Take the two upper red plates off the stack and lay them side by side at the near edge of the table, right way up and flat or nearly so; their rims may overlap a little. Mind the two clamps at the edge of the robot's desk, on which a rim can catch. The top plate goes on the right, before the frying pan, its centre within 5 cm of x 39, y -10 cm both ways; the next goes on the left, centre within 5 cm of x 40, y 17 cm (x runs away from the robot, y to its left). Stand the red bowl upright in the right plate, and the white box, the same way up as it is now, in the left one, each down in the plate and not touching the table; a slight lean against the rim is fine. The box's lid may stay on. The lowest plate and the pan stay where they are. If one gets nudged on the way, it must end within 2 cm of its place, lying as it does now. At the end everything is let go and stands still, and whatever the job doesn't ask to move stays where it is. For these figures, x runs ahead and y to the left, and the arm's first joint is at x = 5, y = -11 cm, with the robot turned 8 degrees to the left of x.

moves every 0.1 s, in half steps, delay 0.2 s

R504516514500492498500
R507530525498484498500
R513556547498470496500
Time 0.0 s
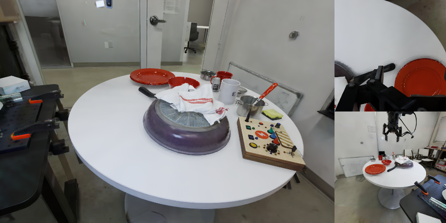C531 R444505438490600501472496596087e367407357

R521574564495460494500
R531596583495448492494
R537612597495440492494
R540624608497434490492
R543630616497430490500
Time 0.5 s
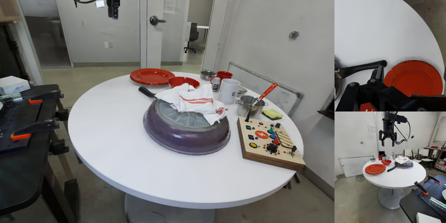C531 R445516446493600498453499588084e375408363

R543632620497428490494
R543630622499428492500
R545634622499430492494
R545636620501432492500
R542638608501438492500
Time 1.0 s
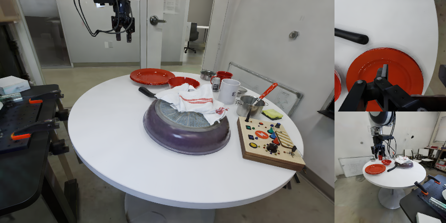C531 R450540466501600495420504560074e394418379

R539638598501444492500
R535626577501456492500
R533614559501468494500
R528590539501480494500
R525570525501486494500
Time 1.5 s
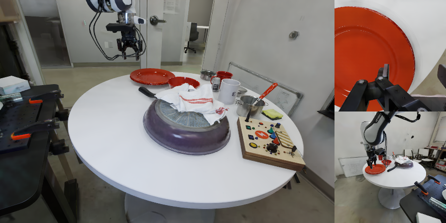C531 R454565482506600497405507529072e408434393

R520540516501490494500
R517516510499494494500
R515502506499496494500
R515496504499496494500
R512496501499496494500
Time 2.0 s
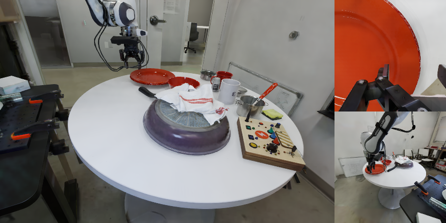C531 R456576486506600498403506524072e412443399

R510498499500496496500
R508500499
R506498499
hold
hold
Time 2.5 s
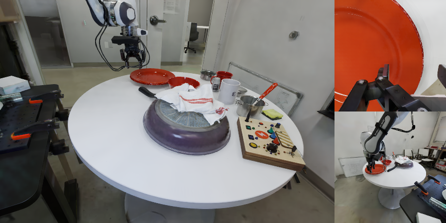C531 R457576486508600498403508522072e412443399

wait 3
R502518502
R504536504
R504550504
R503560506
R503556506
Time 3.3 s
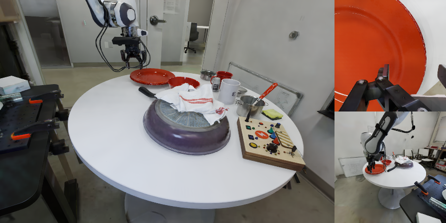C531 R458577486508600498403509522072e412444400

R503548508
R503532508
R503522508
R503512508
R503508508
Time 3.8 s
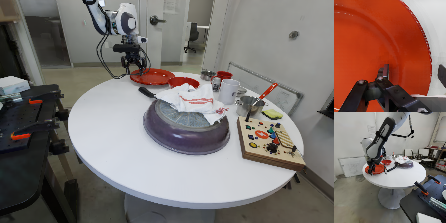C531 R458585486508600498403508521072e414448402

R503506506500502498460
R500506504500502500460
R500506504500504500460
R500506504500504500460
R500506504500504500460
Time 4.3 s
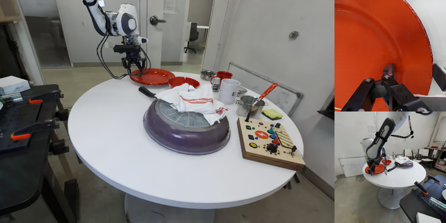C531 R458586486509600498402509520059e414449402

R498510498498504500460
R498496496501502506460
R496480496501502510460
R494470497502502514490
R490462497502502518490
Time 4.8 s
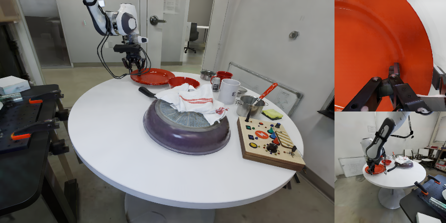C531 R459585487509600499403509521045e414449402

R480458498502500518490
R470460497502500518490
R458462499502498518490
R451466497500498516490
R449470495500498516490
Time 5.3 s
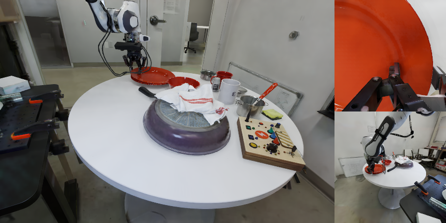C531 R459582488505600500403504523044e416449401

R449476493500496514490
R451478491500496514490
R451480489499498512490
R450480487499498512490
R454484487499498510490
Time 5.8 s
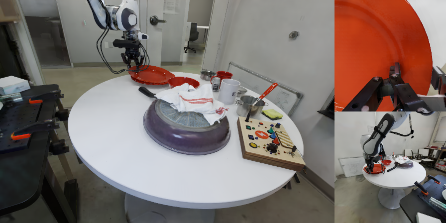C531 R455580490502600501403502523043e415448400

R456490485499498510490
R460490484499498510490
R462490484499498510490
R462490484499498510490
R462490484499498510490
R462490486499498510490
R462490486499498510490
R466492486499498508490
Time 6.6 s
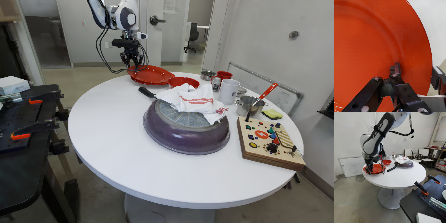C531 R454580491502600501403501522043e415447400

R474494487499500506490
R485498488
R495502492
R502502496
R506504497
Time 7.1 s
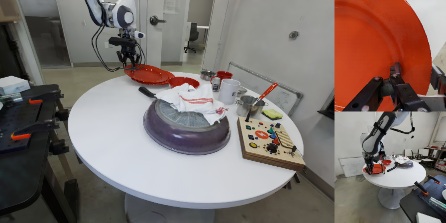C531 R449578489498600501402498521042e414445399

R506504497
R506504497
R506504497
R506504497
R506504497
R506504497
R506504499
R506504499
R506508499498500500519
R506510499498500500519
R502498502494500483517
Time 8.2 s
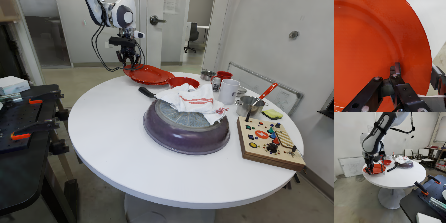C531 R449578489498600501402497521042e414444399

R505480511494500462511
R510468521492498441500
R511458529490496427500
R509456529492494422500
R511456531494494422500
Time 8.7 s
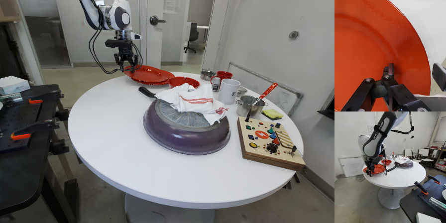C531 R447582486509599493403511523059e409444403

R515460531496494428494
R521464528495494432495
R521466530497492440495
R522472536498492446500
R520478538499492456500
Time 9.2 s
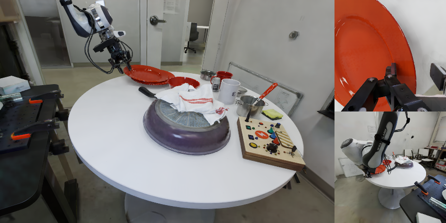C531 R446580486545588484414547520053e392443413

R521478542502492462500
R522478550503490470500
R520476554505490475500
R518474554506490481500
R518474554508490483500
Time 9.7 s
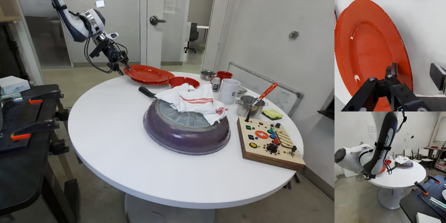C531 R447580483563575479427566516053e383445417

R516472553508490485460
R516474553509488487460
R509478545505490489460
R505488530503494494460
R502496516502496496469
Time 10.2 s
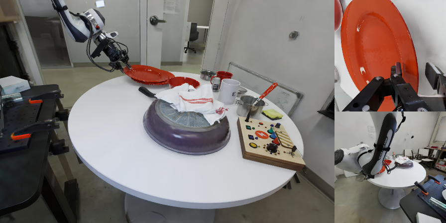C531 R448578487567572482430569516035e382446418

R502500504500498498478
R504494498499500492487
R504490496496502486487
R505476493493502477488
R506466495493500471490
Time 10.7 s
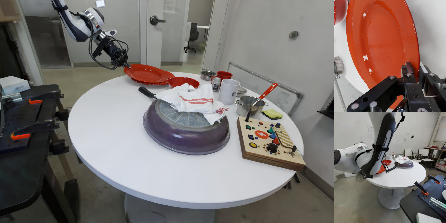C531 R449576490571569484433573515011e380447419

R507456493492500467490
R509446493492500465491
R507436493492502465493
R506430495492502467495
R504430496493502473500
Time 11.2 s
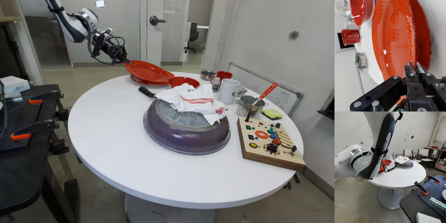C531 R451568490584552482450586511004e374448421

R506428495493500477500
R496450464494510485496
R489468433495522492496
R476482390496534496496
R462492357498544502496
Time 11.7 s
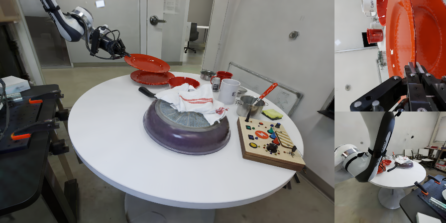C531 R451558489591537479465593509004e369448422

R449496330498552504496
R440492317499556506496
R435488310499558506496
R433484308499558508496
R433484306499558510496
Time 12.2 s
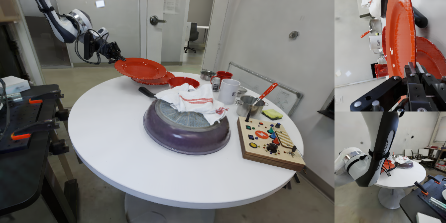C531 R448560467583533455472594518004e368447421

R435486306501558510496
R441488305501556510496
R447490305503552512496
R457494308503546512496
R464498313505540511496
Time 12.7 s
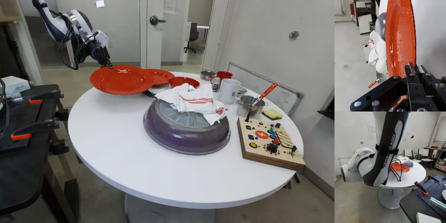C531 R440561435564532430480595526004e370441417

R472514336507532511496
R476528358509526513496
R481540397509520511496
R482546431507514511496
R482530462505510510496
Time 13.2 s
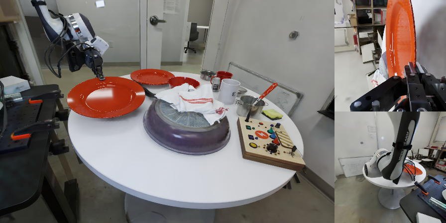C531 R439565406548533419485594529004e376437413

R481518478503506508496
R480508486503506508496
R481504488503506508496
R483500490503506508496
R483500490503506508496
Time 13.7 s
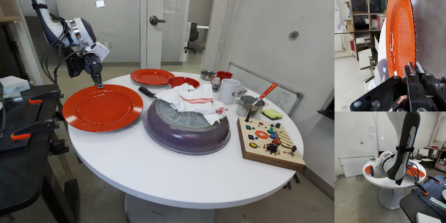C531 R439570401546535418485594531004e379438413

R483500490503506508496
R485498490503504506496
R489496493503502506496
R492494497
R494494501
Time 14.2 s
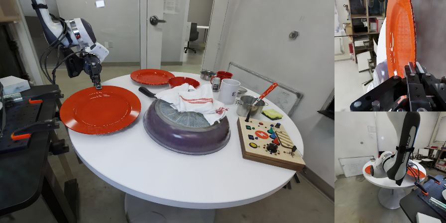C531 R438570400544536417484593532004e379438413

R496494502
hold
hold
hold
hold
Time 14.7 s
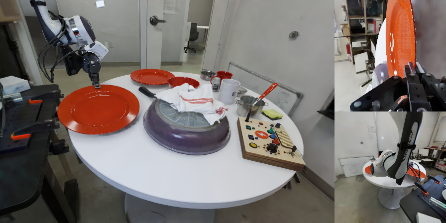C531 R437569400542538418482593534004e379436411

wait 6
R500516498502500500496
R500532496504500502496
R498546498509500505496
R498556498515500506496
R498558502519500508496
R496558504523500510496
R497550506523500508496
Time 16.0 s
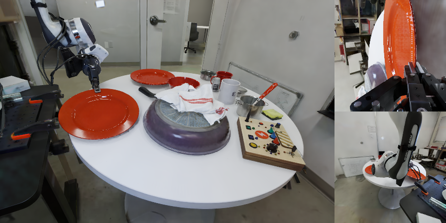C531 R436575400541543420479590538004e380436412

R497550506523500510495
R497542506521500508494
R498536504517498506493
R498526504514498502505
R498520504512498503505
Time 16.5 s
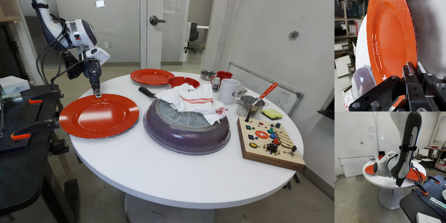C531 R436580400538551423476586545008e383436411

R497514506510498501517
R497510506510498501517
R494486515506498499520
R490468523506498497514
R484446536515498504516
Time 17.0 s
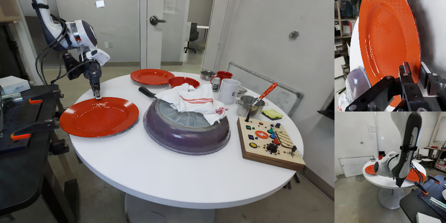C531 R436582401537554425474584548023e383436410

R478426541523498510510
R488410554528490513514
R499404561532482517506
R515410585535470522511
R527418602537460526506
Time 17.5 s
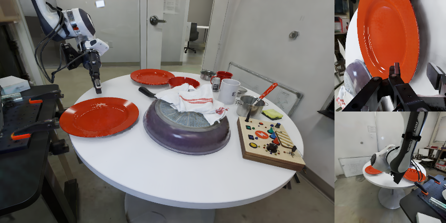C531 R435574409537563431470578555047e382428403

R539436622537452528508
R547452634537448528500
R550472645533446529507
R555488655531446529500
R556502663528448531505
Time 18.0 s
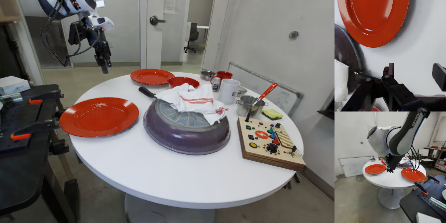C531 R440561431537583458443556560059e382418388

R555514669524450534500
R557528675520450536500
R558540679518448538500
R557560671514452537500
R554574663514456535500
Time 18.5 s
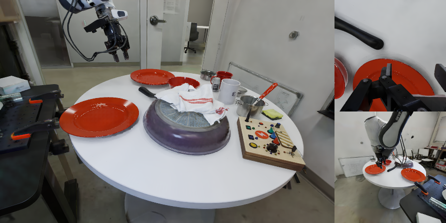C531 R449557456529594483419534547065e387419388

R545590632509466529505
R532602605507474523505
R518598570502484516500
R507588548499490510500
R501562530499494506500
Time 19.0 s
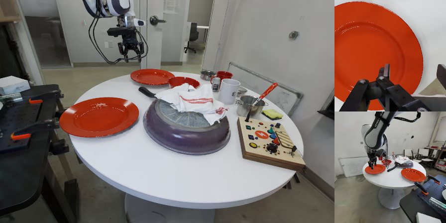C531 R458567482512599498404512525070e402434398

R498538522
R500522516
R499514512
R497514510
R495516509
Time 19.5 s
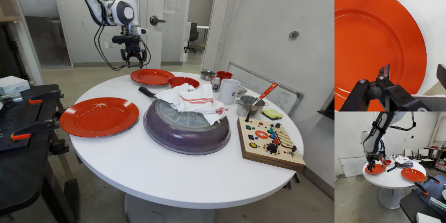C531 R459575486510600498403510522070e406441402

R495516507
R496514504
R500508502
hold
hold
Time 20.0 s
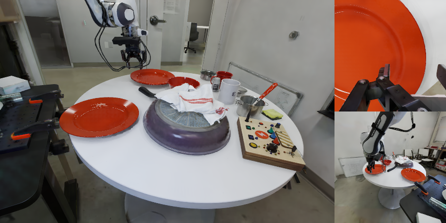C531 R458577487509600498403509521070e407442403

R500496498
R498496498
R498498498
R498498498
R498498498
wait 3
R498516500
R500536502
R500552500
R502562502
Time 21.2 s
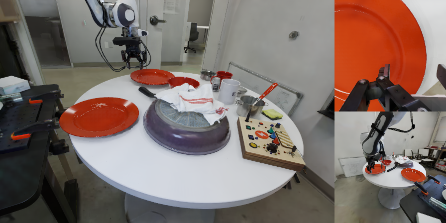C531 R458577487508600498403509521070e407444404

R509558507
R513548513
R518534514504502496500
R517524512505502493500
R517516512505502493500
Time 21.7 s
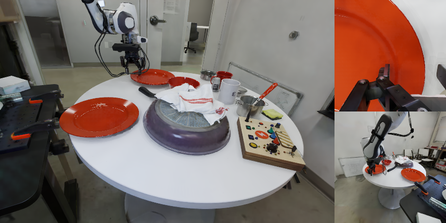C531 R456585486506600496402507521070e409447406

R515512510503500494500
R515510510503500494460
R515508510503500494460
R515508508503502494460
R515508508503502494460
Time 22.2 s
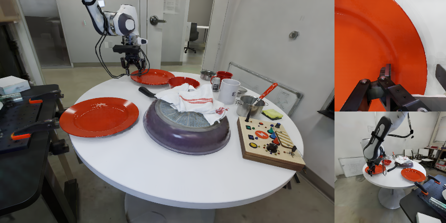C531 R457587486506600496402507521062e409449406

R507512505504500496460
R502514504502500498460
R500500502502500502460
R498486500503500508460
R496476500503500512490
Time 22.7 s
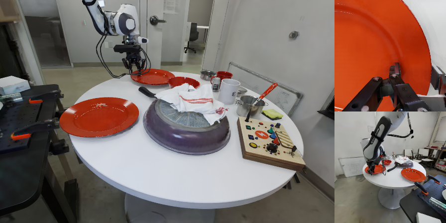C531 R458586487508600498403508522044e409449407

R494466501504500516490
R484462502504500518490
R472460501504498518490
R462462500502498516490
R454466499500498516490
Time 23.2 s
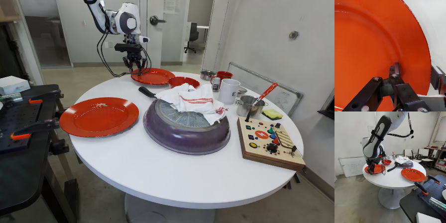C531 R459584488505600500403505523044e410448405

R453470495500498514490
R455474493500498514460
R457478489499498512460
R454478487497498512460
R454480485497498512490
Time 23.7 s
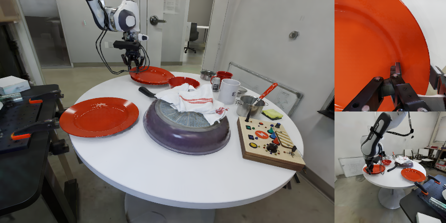C531 R455582491502600501403502523041e410447405

R458484482497498512490
R462490482497498510490
R466490480497498510490
R466490480497498510490
R466490480497500510490
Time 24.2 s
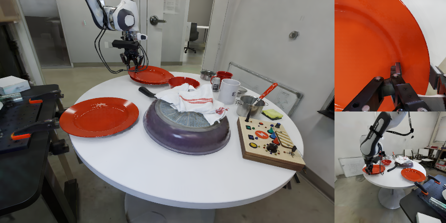C531 R454581492502600502403501522041e410447404

R468490479497500508490
R468490479497500508490
R470490481497500508490
R478494484497500508490
R491496487
R501498492
R506502495
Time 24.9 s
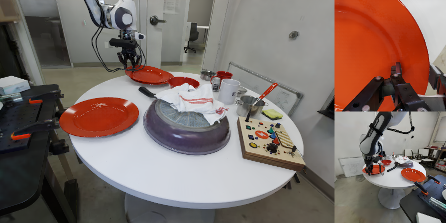C531 R449580490498600501402498522040e409445404

R506502497
R506504499
R506504499
R506502499
R506502499
R506502499
R506502501
R506502501
R506502501
R504502502
R504506502500500498521
R504508502500500498521
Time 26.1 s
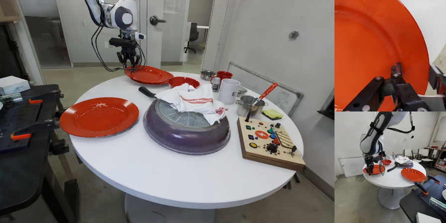C531 R449580489497600500402497522040e409444403

R504498504496500480519
R505484511494500460513
R504472522492498441500
R497464530492494430500
R493460531492494426500
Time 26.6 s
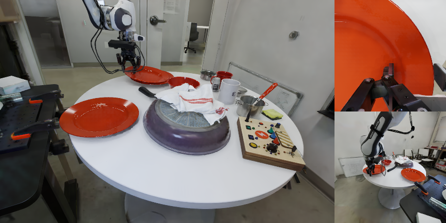C531 R450582486503600495403505524059e406445405

R497462528494492428500
R501466526497492432494
R505474526495492438494
R507482525496492444495
R509488527497492450500
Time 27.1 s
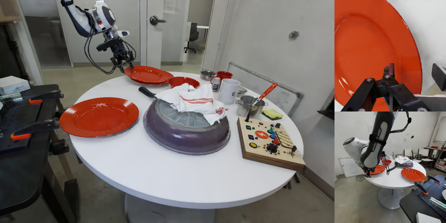C531 R448580487543589485413545520056e387444415

R509488531497492458500
R508488537500492466500
R509486543501490474500
R507484544504490479500
R507482544504490485500
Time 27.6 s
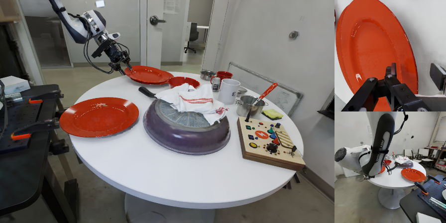C531 R449581485563575480427566517053e376448421

R505482542505490487500
R503482542505490489460
R501482542505490491460
R498488534503492494460
R496494523502494496460
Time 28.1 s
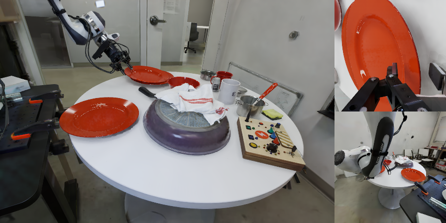C531 R450580487567572481430569517045e374449422

R499498510500496498469
R502502502500498498478
R502502498500500500487
R502504498500500502487
R500504498500500502487
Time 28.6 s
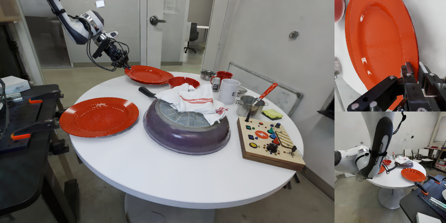C531 R449578491570570484432571515012e372450422

R500504498
R500504498
R500504498
R500504498
R500504498
hold
R500502498
hold
R500494498499500494490
R502486498496500486490
R504472498495500474490
R506458497492500465490
R508440499491502459490
R510428503491502455490
R509416505493502454491
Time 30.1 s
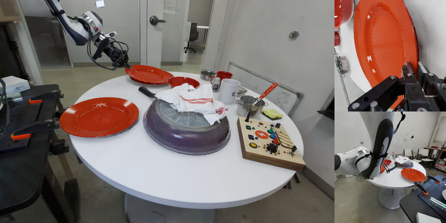C531 R451577490574565483436576513010e370451423

R507408507493500456493
R505412508494500464495
R503412508497500468500
R479432490497510476500
R451452473498518480496
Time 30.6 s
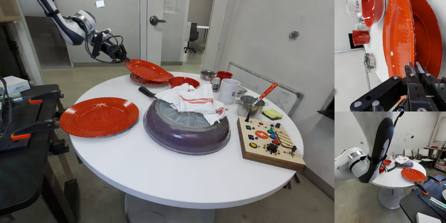C531 R452566489587545480456589508004e362452424

R416468449498528486496
R386482428499536492496
R365488408499538494496
R358486395500540496496
R359486385500540496496
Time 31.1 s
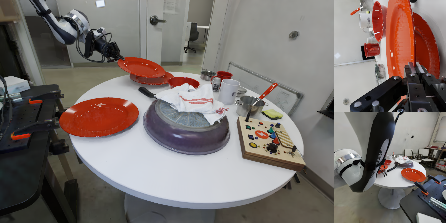C531 R442563482587538468464592512004e356452423

R360482380500538498496
R375486391502534500496
R390492399502530500496
R419500422500524500496
R443510440500518500496
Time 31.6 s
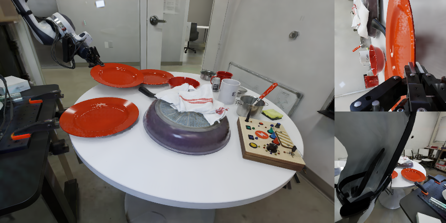C531 R419568465578537450468593519004e349451422

R465498460500512498496
R479488474500508498496
R486482481498506498496
R486480485498506498496
R485480488500506498496
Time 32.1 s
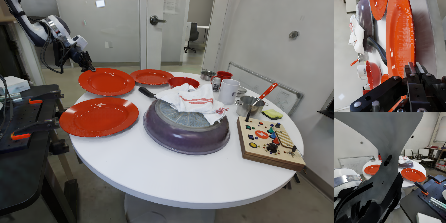C531 R411572458575538446469592522004e348451422

R485480488500506498496
R487480487
R489480491
R492484497
R494488499
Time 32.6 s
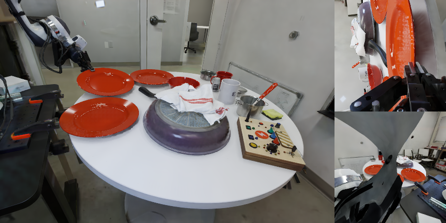C531 R411572456574537444470593522004e348451422

R496494498
R500498496
R500502496
hold
hold
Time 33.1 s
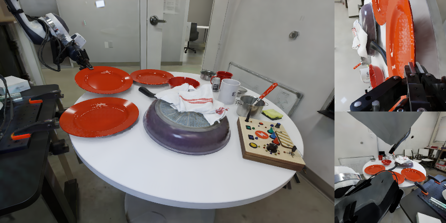C531 R410570456573537443470593523004e348450421

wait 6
R502516502502500502496
R504530502503500506496
R502548504507500511496
R500560504510500515496
R500564502514502519496
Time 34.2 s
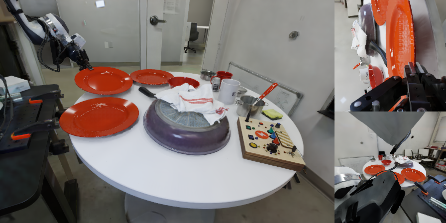C531 R409571456573539444469592523004e348449421

R498566502514502521496
R496562502517502522496
R494556503517502522495
R492550503514502521495
R492546501512502519494
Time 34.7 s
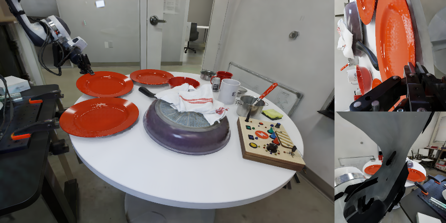C531 R410577457571547447463588528005e350449421

R492538501510502515514
R492534501507502513506
R492528501507502511519
R494516499505502508510
R487496507503502508518
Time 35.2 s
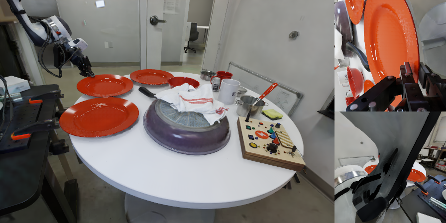C531 R409581457568553449458585532015e351448421

R477480515503502508508
R466456522510502515517
R459438527515502525510
R454440505512518521512
R452450483506532515500
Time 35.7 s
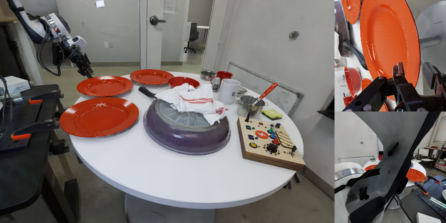C531 R406578460566556451456583535039e352446419

R445462460499548510507
R438472450496558504500
R426480448496566500508
R418482449496570500505
R410486445494572501507
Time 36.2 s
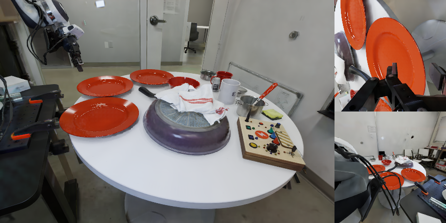C531 R395568455549562439462579549051e354438414

R405490442494572501500
R397494437496572500507
R390498432496574500500
R385500426496572500507
R385502420496570500500
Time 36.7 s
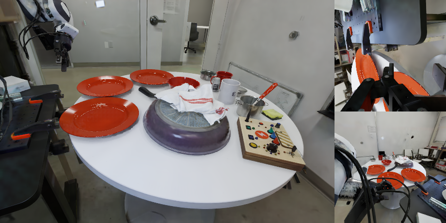C531 R377566442517559421487581558061e356438414

R397502427498560500506
R410502435500554500500
R430504451502544500500
R446504464504536500500
R468506481506524499500
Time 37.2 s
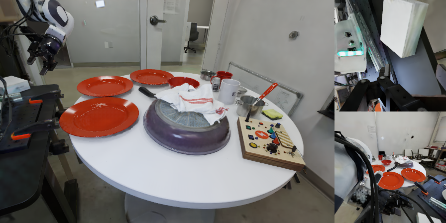C531 R357566429485555418510583554068e358434411

R483506496506514499500
R494506505506510499500
R497506508506508499500
R499508510506506499500
R499508510506506501500
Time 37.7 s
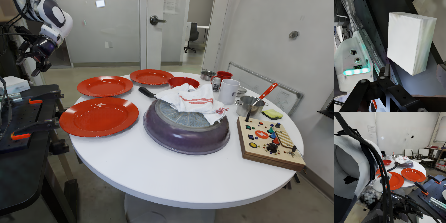C531 R351566424477555420516584552068e359431409

R499506508506504501500
R498502504
hold
hold
hold
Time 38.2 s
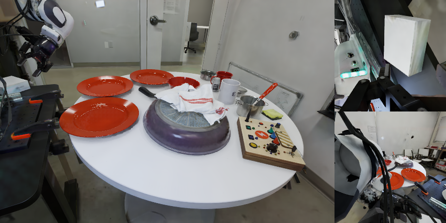C531 R351567425475557422517582554068e360431409

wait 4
R498490498494500501500
R492478497488502503500
R484484500477504507500
R478494504467504510500
R474518517455506515500
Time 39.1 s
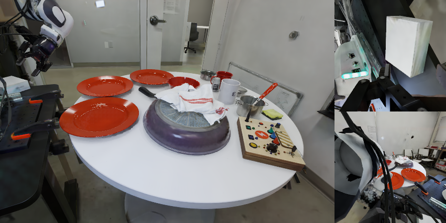C531 R350566424474556421517583553068e361431409

R470540523446506518500
R469558528438508521500
R467568532434508521500
R467572526434506523500
R466572522438506523500
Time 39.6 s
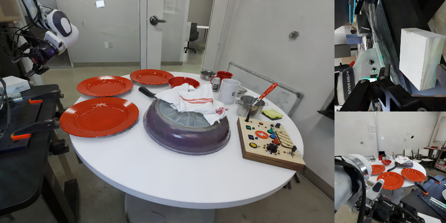C531 R344566425466532412510595531068e362444419

R467562494456504517500
R468552465471500509500
R475530456482498504500
R479510458490498503500
R487500473494498501500
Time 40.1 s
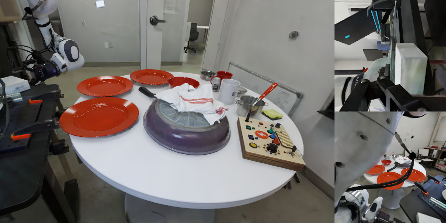C531 R337577422460503408500600503068e365470430

R494500485
R499502490
R501502492
R501502492
R501502492
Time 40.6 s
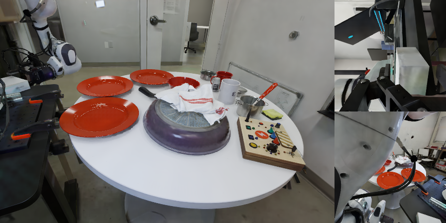C531 R335577419461500408499600500068e364472431

R501502494
R502502496
hold
R504502500
hold
hold
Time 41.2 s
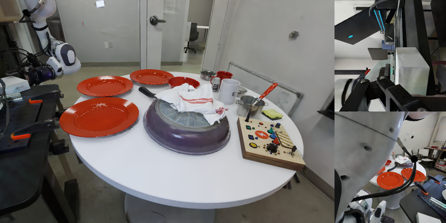C531 R335577418462499408499600500068e364472431

hold
hold
hold
hold
R500500500500500500460
R500500500500500500460
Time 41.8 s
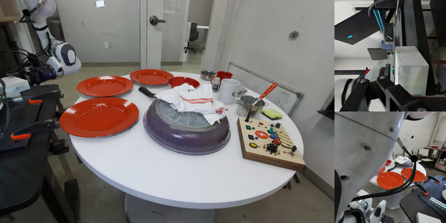C531 R335577418461500408500600500068e364472431

R500500500500500500460
R500500500500500500460
R500502500500500500460
R502504496500500500460
R502504496500500500460
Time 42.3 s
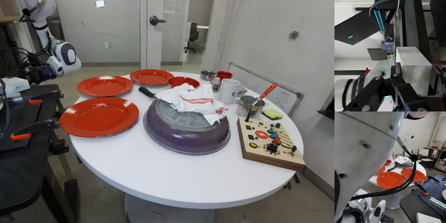C531 R335577418461500408500600500040e364471430

R502504496500500500460
R502504496
R502504498
R502504498
R502504498
R506490501500498500490
R513474505502496500490
R537456510504488498490
R560440516508480497490
R597430522512466497490
R623424525514456498490
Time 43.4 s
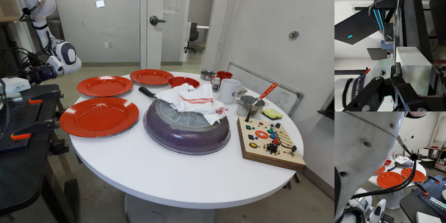C531 R337576418462501407501600501040e364470430

R646426526512448501490
R656432527512442501490
R660442527512440501490
R660448529512438501490
R656456529512436503490
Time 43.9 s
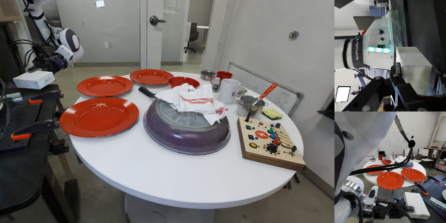C531 R361570422489513402502599513040e364461428

R652464528515436504490
R644468525515436506490
R637468523517436506490
R631470522517436508490
R625470523517438508490
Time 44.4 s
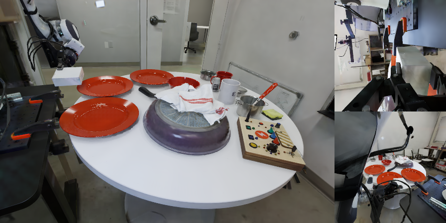C531 R390567428527524407494597523040e363453424

R617474521515438510490
R613478522513440511490
R599486519511446511490
R589494519509452511490
R566506515507464507490
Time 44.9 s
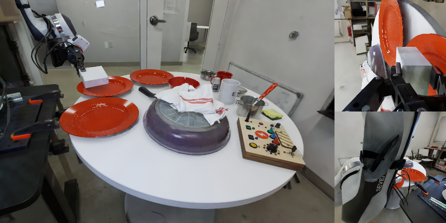C531 R412569432557536426478593529040e364443419

R550516515505474506490
R534508514502484502490
R524496518502490500490
R520488520500492498490
R519484522500494496490
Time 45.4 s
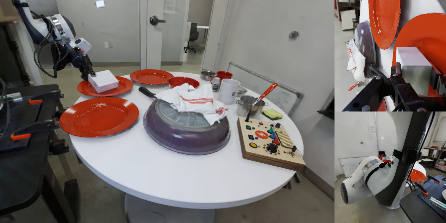C531 R421574432566543439467590528040e365439416

R518482520500494496490
R518482520500494496490
R516484518
R512484515
R505488510
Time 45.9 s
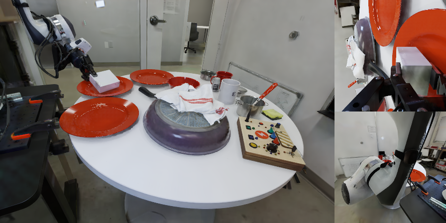C531 R422573433568543441467590527040e365439416

R500490504
R496494500
R496496498
R496498498
hold
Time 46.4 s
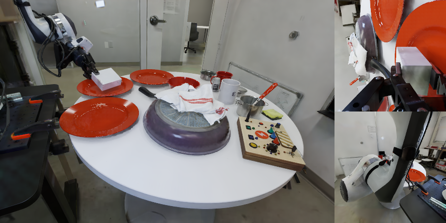C531 R424572435569542441468591527040e366439416

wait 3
R500510500
R500520500
R500526500
R500532500
R500534502
R500534502
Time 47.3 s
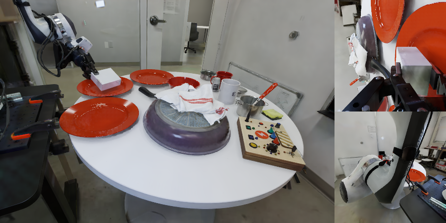C531 R423572434569542441468591527040e366439416

R506526499506500503525
R512518497511500509525
R513522495518500518534
R513526491525500525528
R505526489530500533519
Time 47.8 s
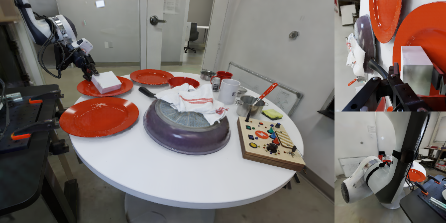C531 R424574434568543441466590527051e368439416

R497524490532500537510
R482516498532500537500
R469510507532498537500
R457496515530498533500
R452482517528498531500
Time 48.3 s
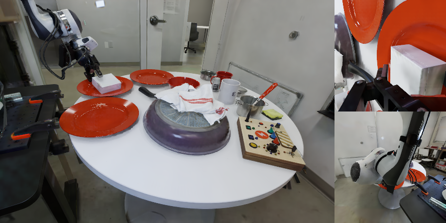C531 R426578435558564449452577541074e374432409

R451462515528500531500
R453446511528502533500
R486430504524496532492
R518418498521488530492
R568424497519476526486
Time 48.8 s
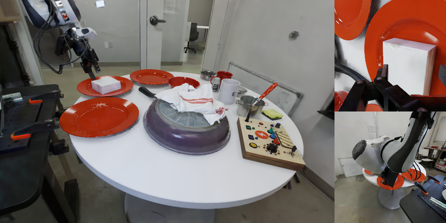C531 R421572440548579461439561550073e377423398

R604434497517468526492
R638456497512462521488
R659476501510456515495
R668496506507454511491
R673510515507454509500
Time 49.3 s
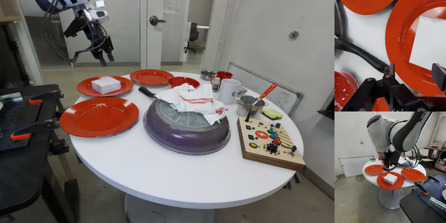C531 R440557441542587475423549542055e381415382

R678520525505454508491
R684530530505454506500
R683544534502458504493
R679556535502462504500
R655568535504472504500
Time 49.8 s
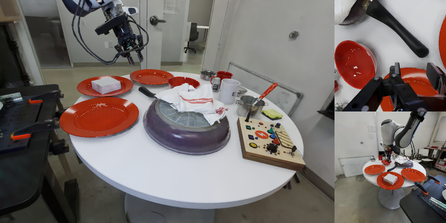C531 R473553440543590489412544519043e392417381

R631578540505480506500
R597578540507488505500
R573576540506492503500
R542560538506496503500
R522544532506498503500
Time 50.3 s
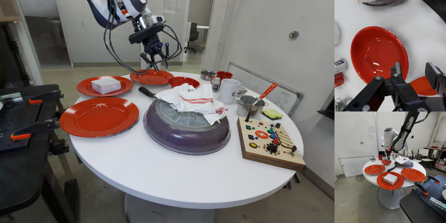C531 R499560440543590495410543504040e407427385

R509532529508500503500
R503526524508500503500
R500524520508500503500
R500524518506500503500
R502524514506500501500
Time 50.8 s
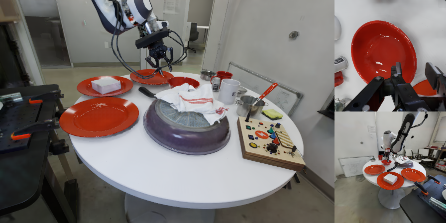C531 R503563443543590496410543503040e411432387

R501518510
R503510506
hold
R504496498
R502494496
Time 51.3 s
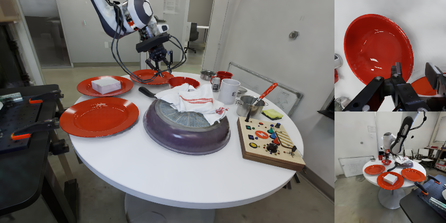C531 R503567445542591499409542504040e412434389

R500496496
R496496498
R494496501
R494498501
R496498498
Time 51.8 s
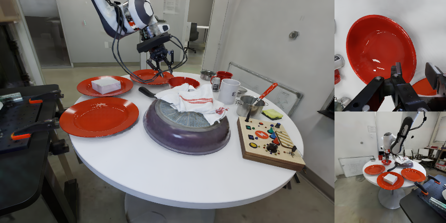C531 R504567445542591499410542504040e412434389

R498498496
R497498494
R498498496
R496498496
R496498496
R496498496
R496514504
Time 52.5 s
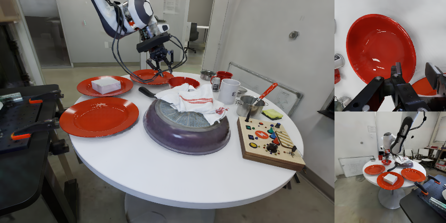C531 R504567445543590498410543504040e412434389

R497530510
R509554511
R525576509
R535578508
R543574511
R540556514
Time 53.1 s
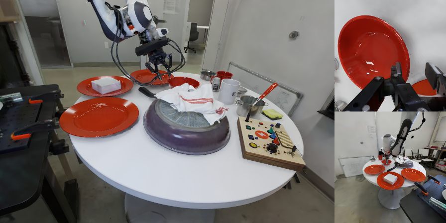C531 R503572445541591498409541505040e413436391

R534538516
R528524515502498498460
R522514514502498498460
R519512512502498498462
R517512510502498498472
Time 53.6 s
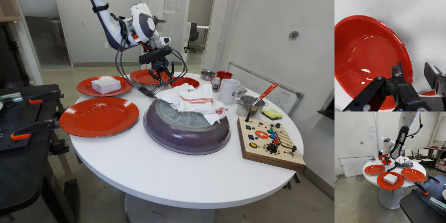C531 R506579445542591497409542505032e417443394

R515514508500498498481
R513514507500498500491
R509514505
R504512502
R500512500
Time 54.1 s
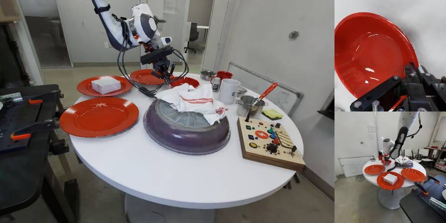C531 R508579446542590498410543505004e417444394

R498512500
R496512500
R496512498
R494512499
R492494497
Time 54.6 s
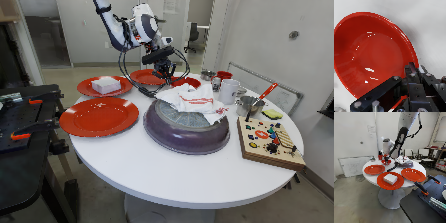C531 R509579446543590498410543505004e418444394

R487474495
R475444491498502502496
R462412484
R426382468498512500496
R396360451496520500496
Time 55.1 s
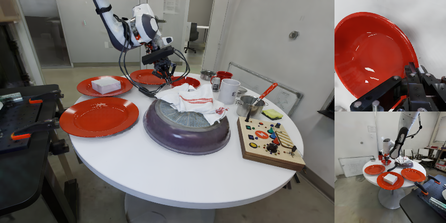C531 R509578447542591499410542505004e417443393

R356368431496530500496
R326384418496536500496
R310412404496542500496
R307432394498544500496
R316446381498548500496
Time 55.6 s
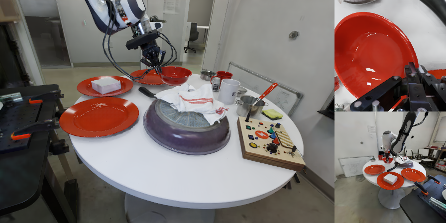C531 R492564442541591493411542516004e406428388

R327454372500548498496
R342460358500548498496
R353466349500548498496
R366472340502548498496
R377478334502548496496
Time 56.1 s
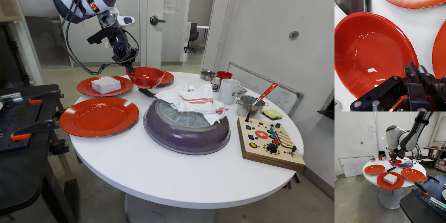C531 R463562424537591481418541539004e391416378

R388492339502544496496
R397506344502542496496
R416524374504534496496
R435538400504528496496
R457542440506520497496
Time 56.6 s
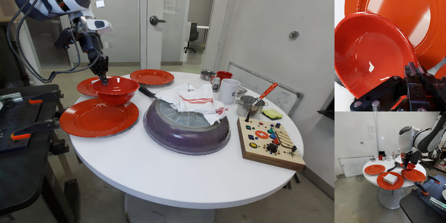C531 R443565397531590470432543559004e384410367

R472544469506514499496
R486536485504508500496
R493530495504506500496
R502520500
R506514499
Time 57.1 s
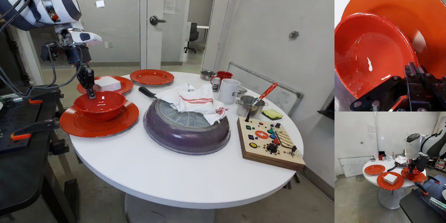C531 R436574387528590468437543565004e388412369

R506510499
R506508497
R506506497
R504506498
R502508498
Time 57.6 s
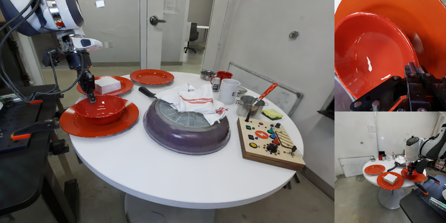C531 R436578387528590468438543566004e391414373

R502512498
R502510498502504500531
R502510498502502500531
R502510498500502500530
R502506498502504500520
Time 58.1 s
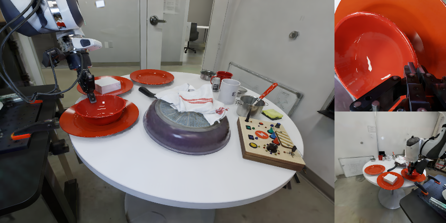C531 R436578387529590469438543566009e392414373

R504498498502504500512
R502494500
R502492500
R498492502
R498492502
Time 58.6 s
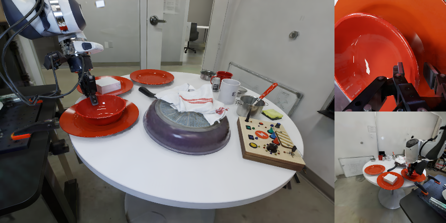C531 R437580386528591468439542567035e393416375

R498492502
R498492500
R498494500
R498494498
R490476503
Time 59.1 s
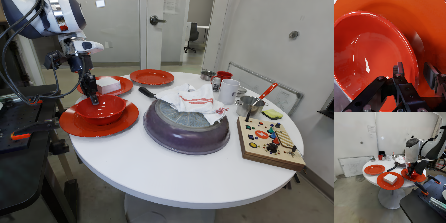C531 R437580387528591469439542567035e393415375

R483456508
R475420515498500500518
R473388515498498500518
R473372513496496498537
R475364507498496498528
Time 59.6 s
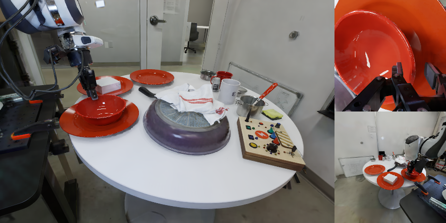C531 R436574390528591469440541568042e388413370

R476384499498496500532
R479404492498496502522
R483440488496496502514
R487468487496496502505
R489486489494498503500
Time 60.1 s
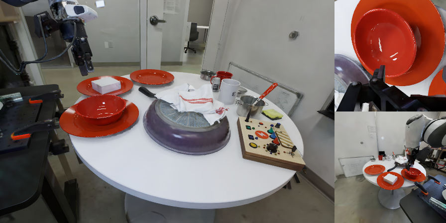C531 R434554393529591470440542569085e371407350

R491496491494498503500
R495498494494498503500
R495496494494498503500
R498496496
R502496498
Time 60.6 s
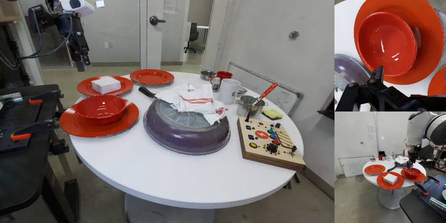C531 R432552392529591470439541568087e367407344

R506496499
R506496499
R508498499
R506498499
R504500500
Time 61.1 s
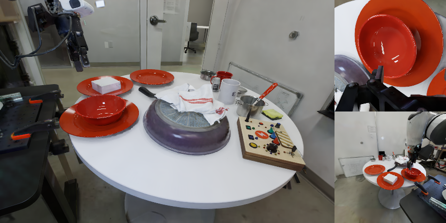C531 R431551391528591469439542567087e367407344

hold
hold
hold
hold
hold
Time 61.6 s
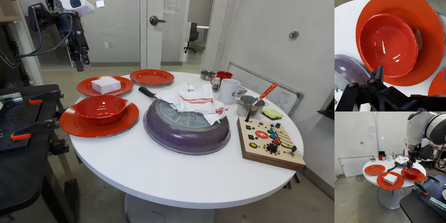C531 R432551391528591469439542567087e367407344

hold
hold
hold
hold
hold
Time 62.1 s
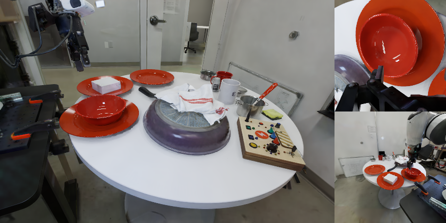C531 R432551391528591469439542567087e367407344

hold
hold
hold
hold
hold
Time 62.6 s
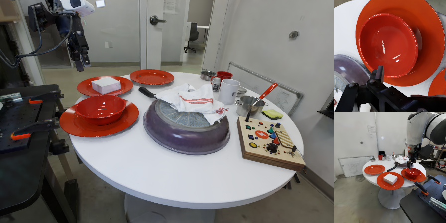C531 R432551391528591469439542567087e367407344

done
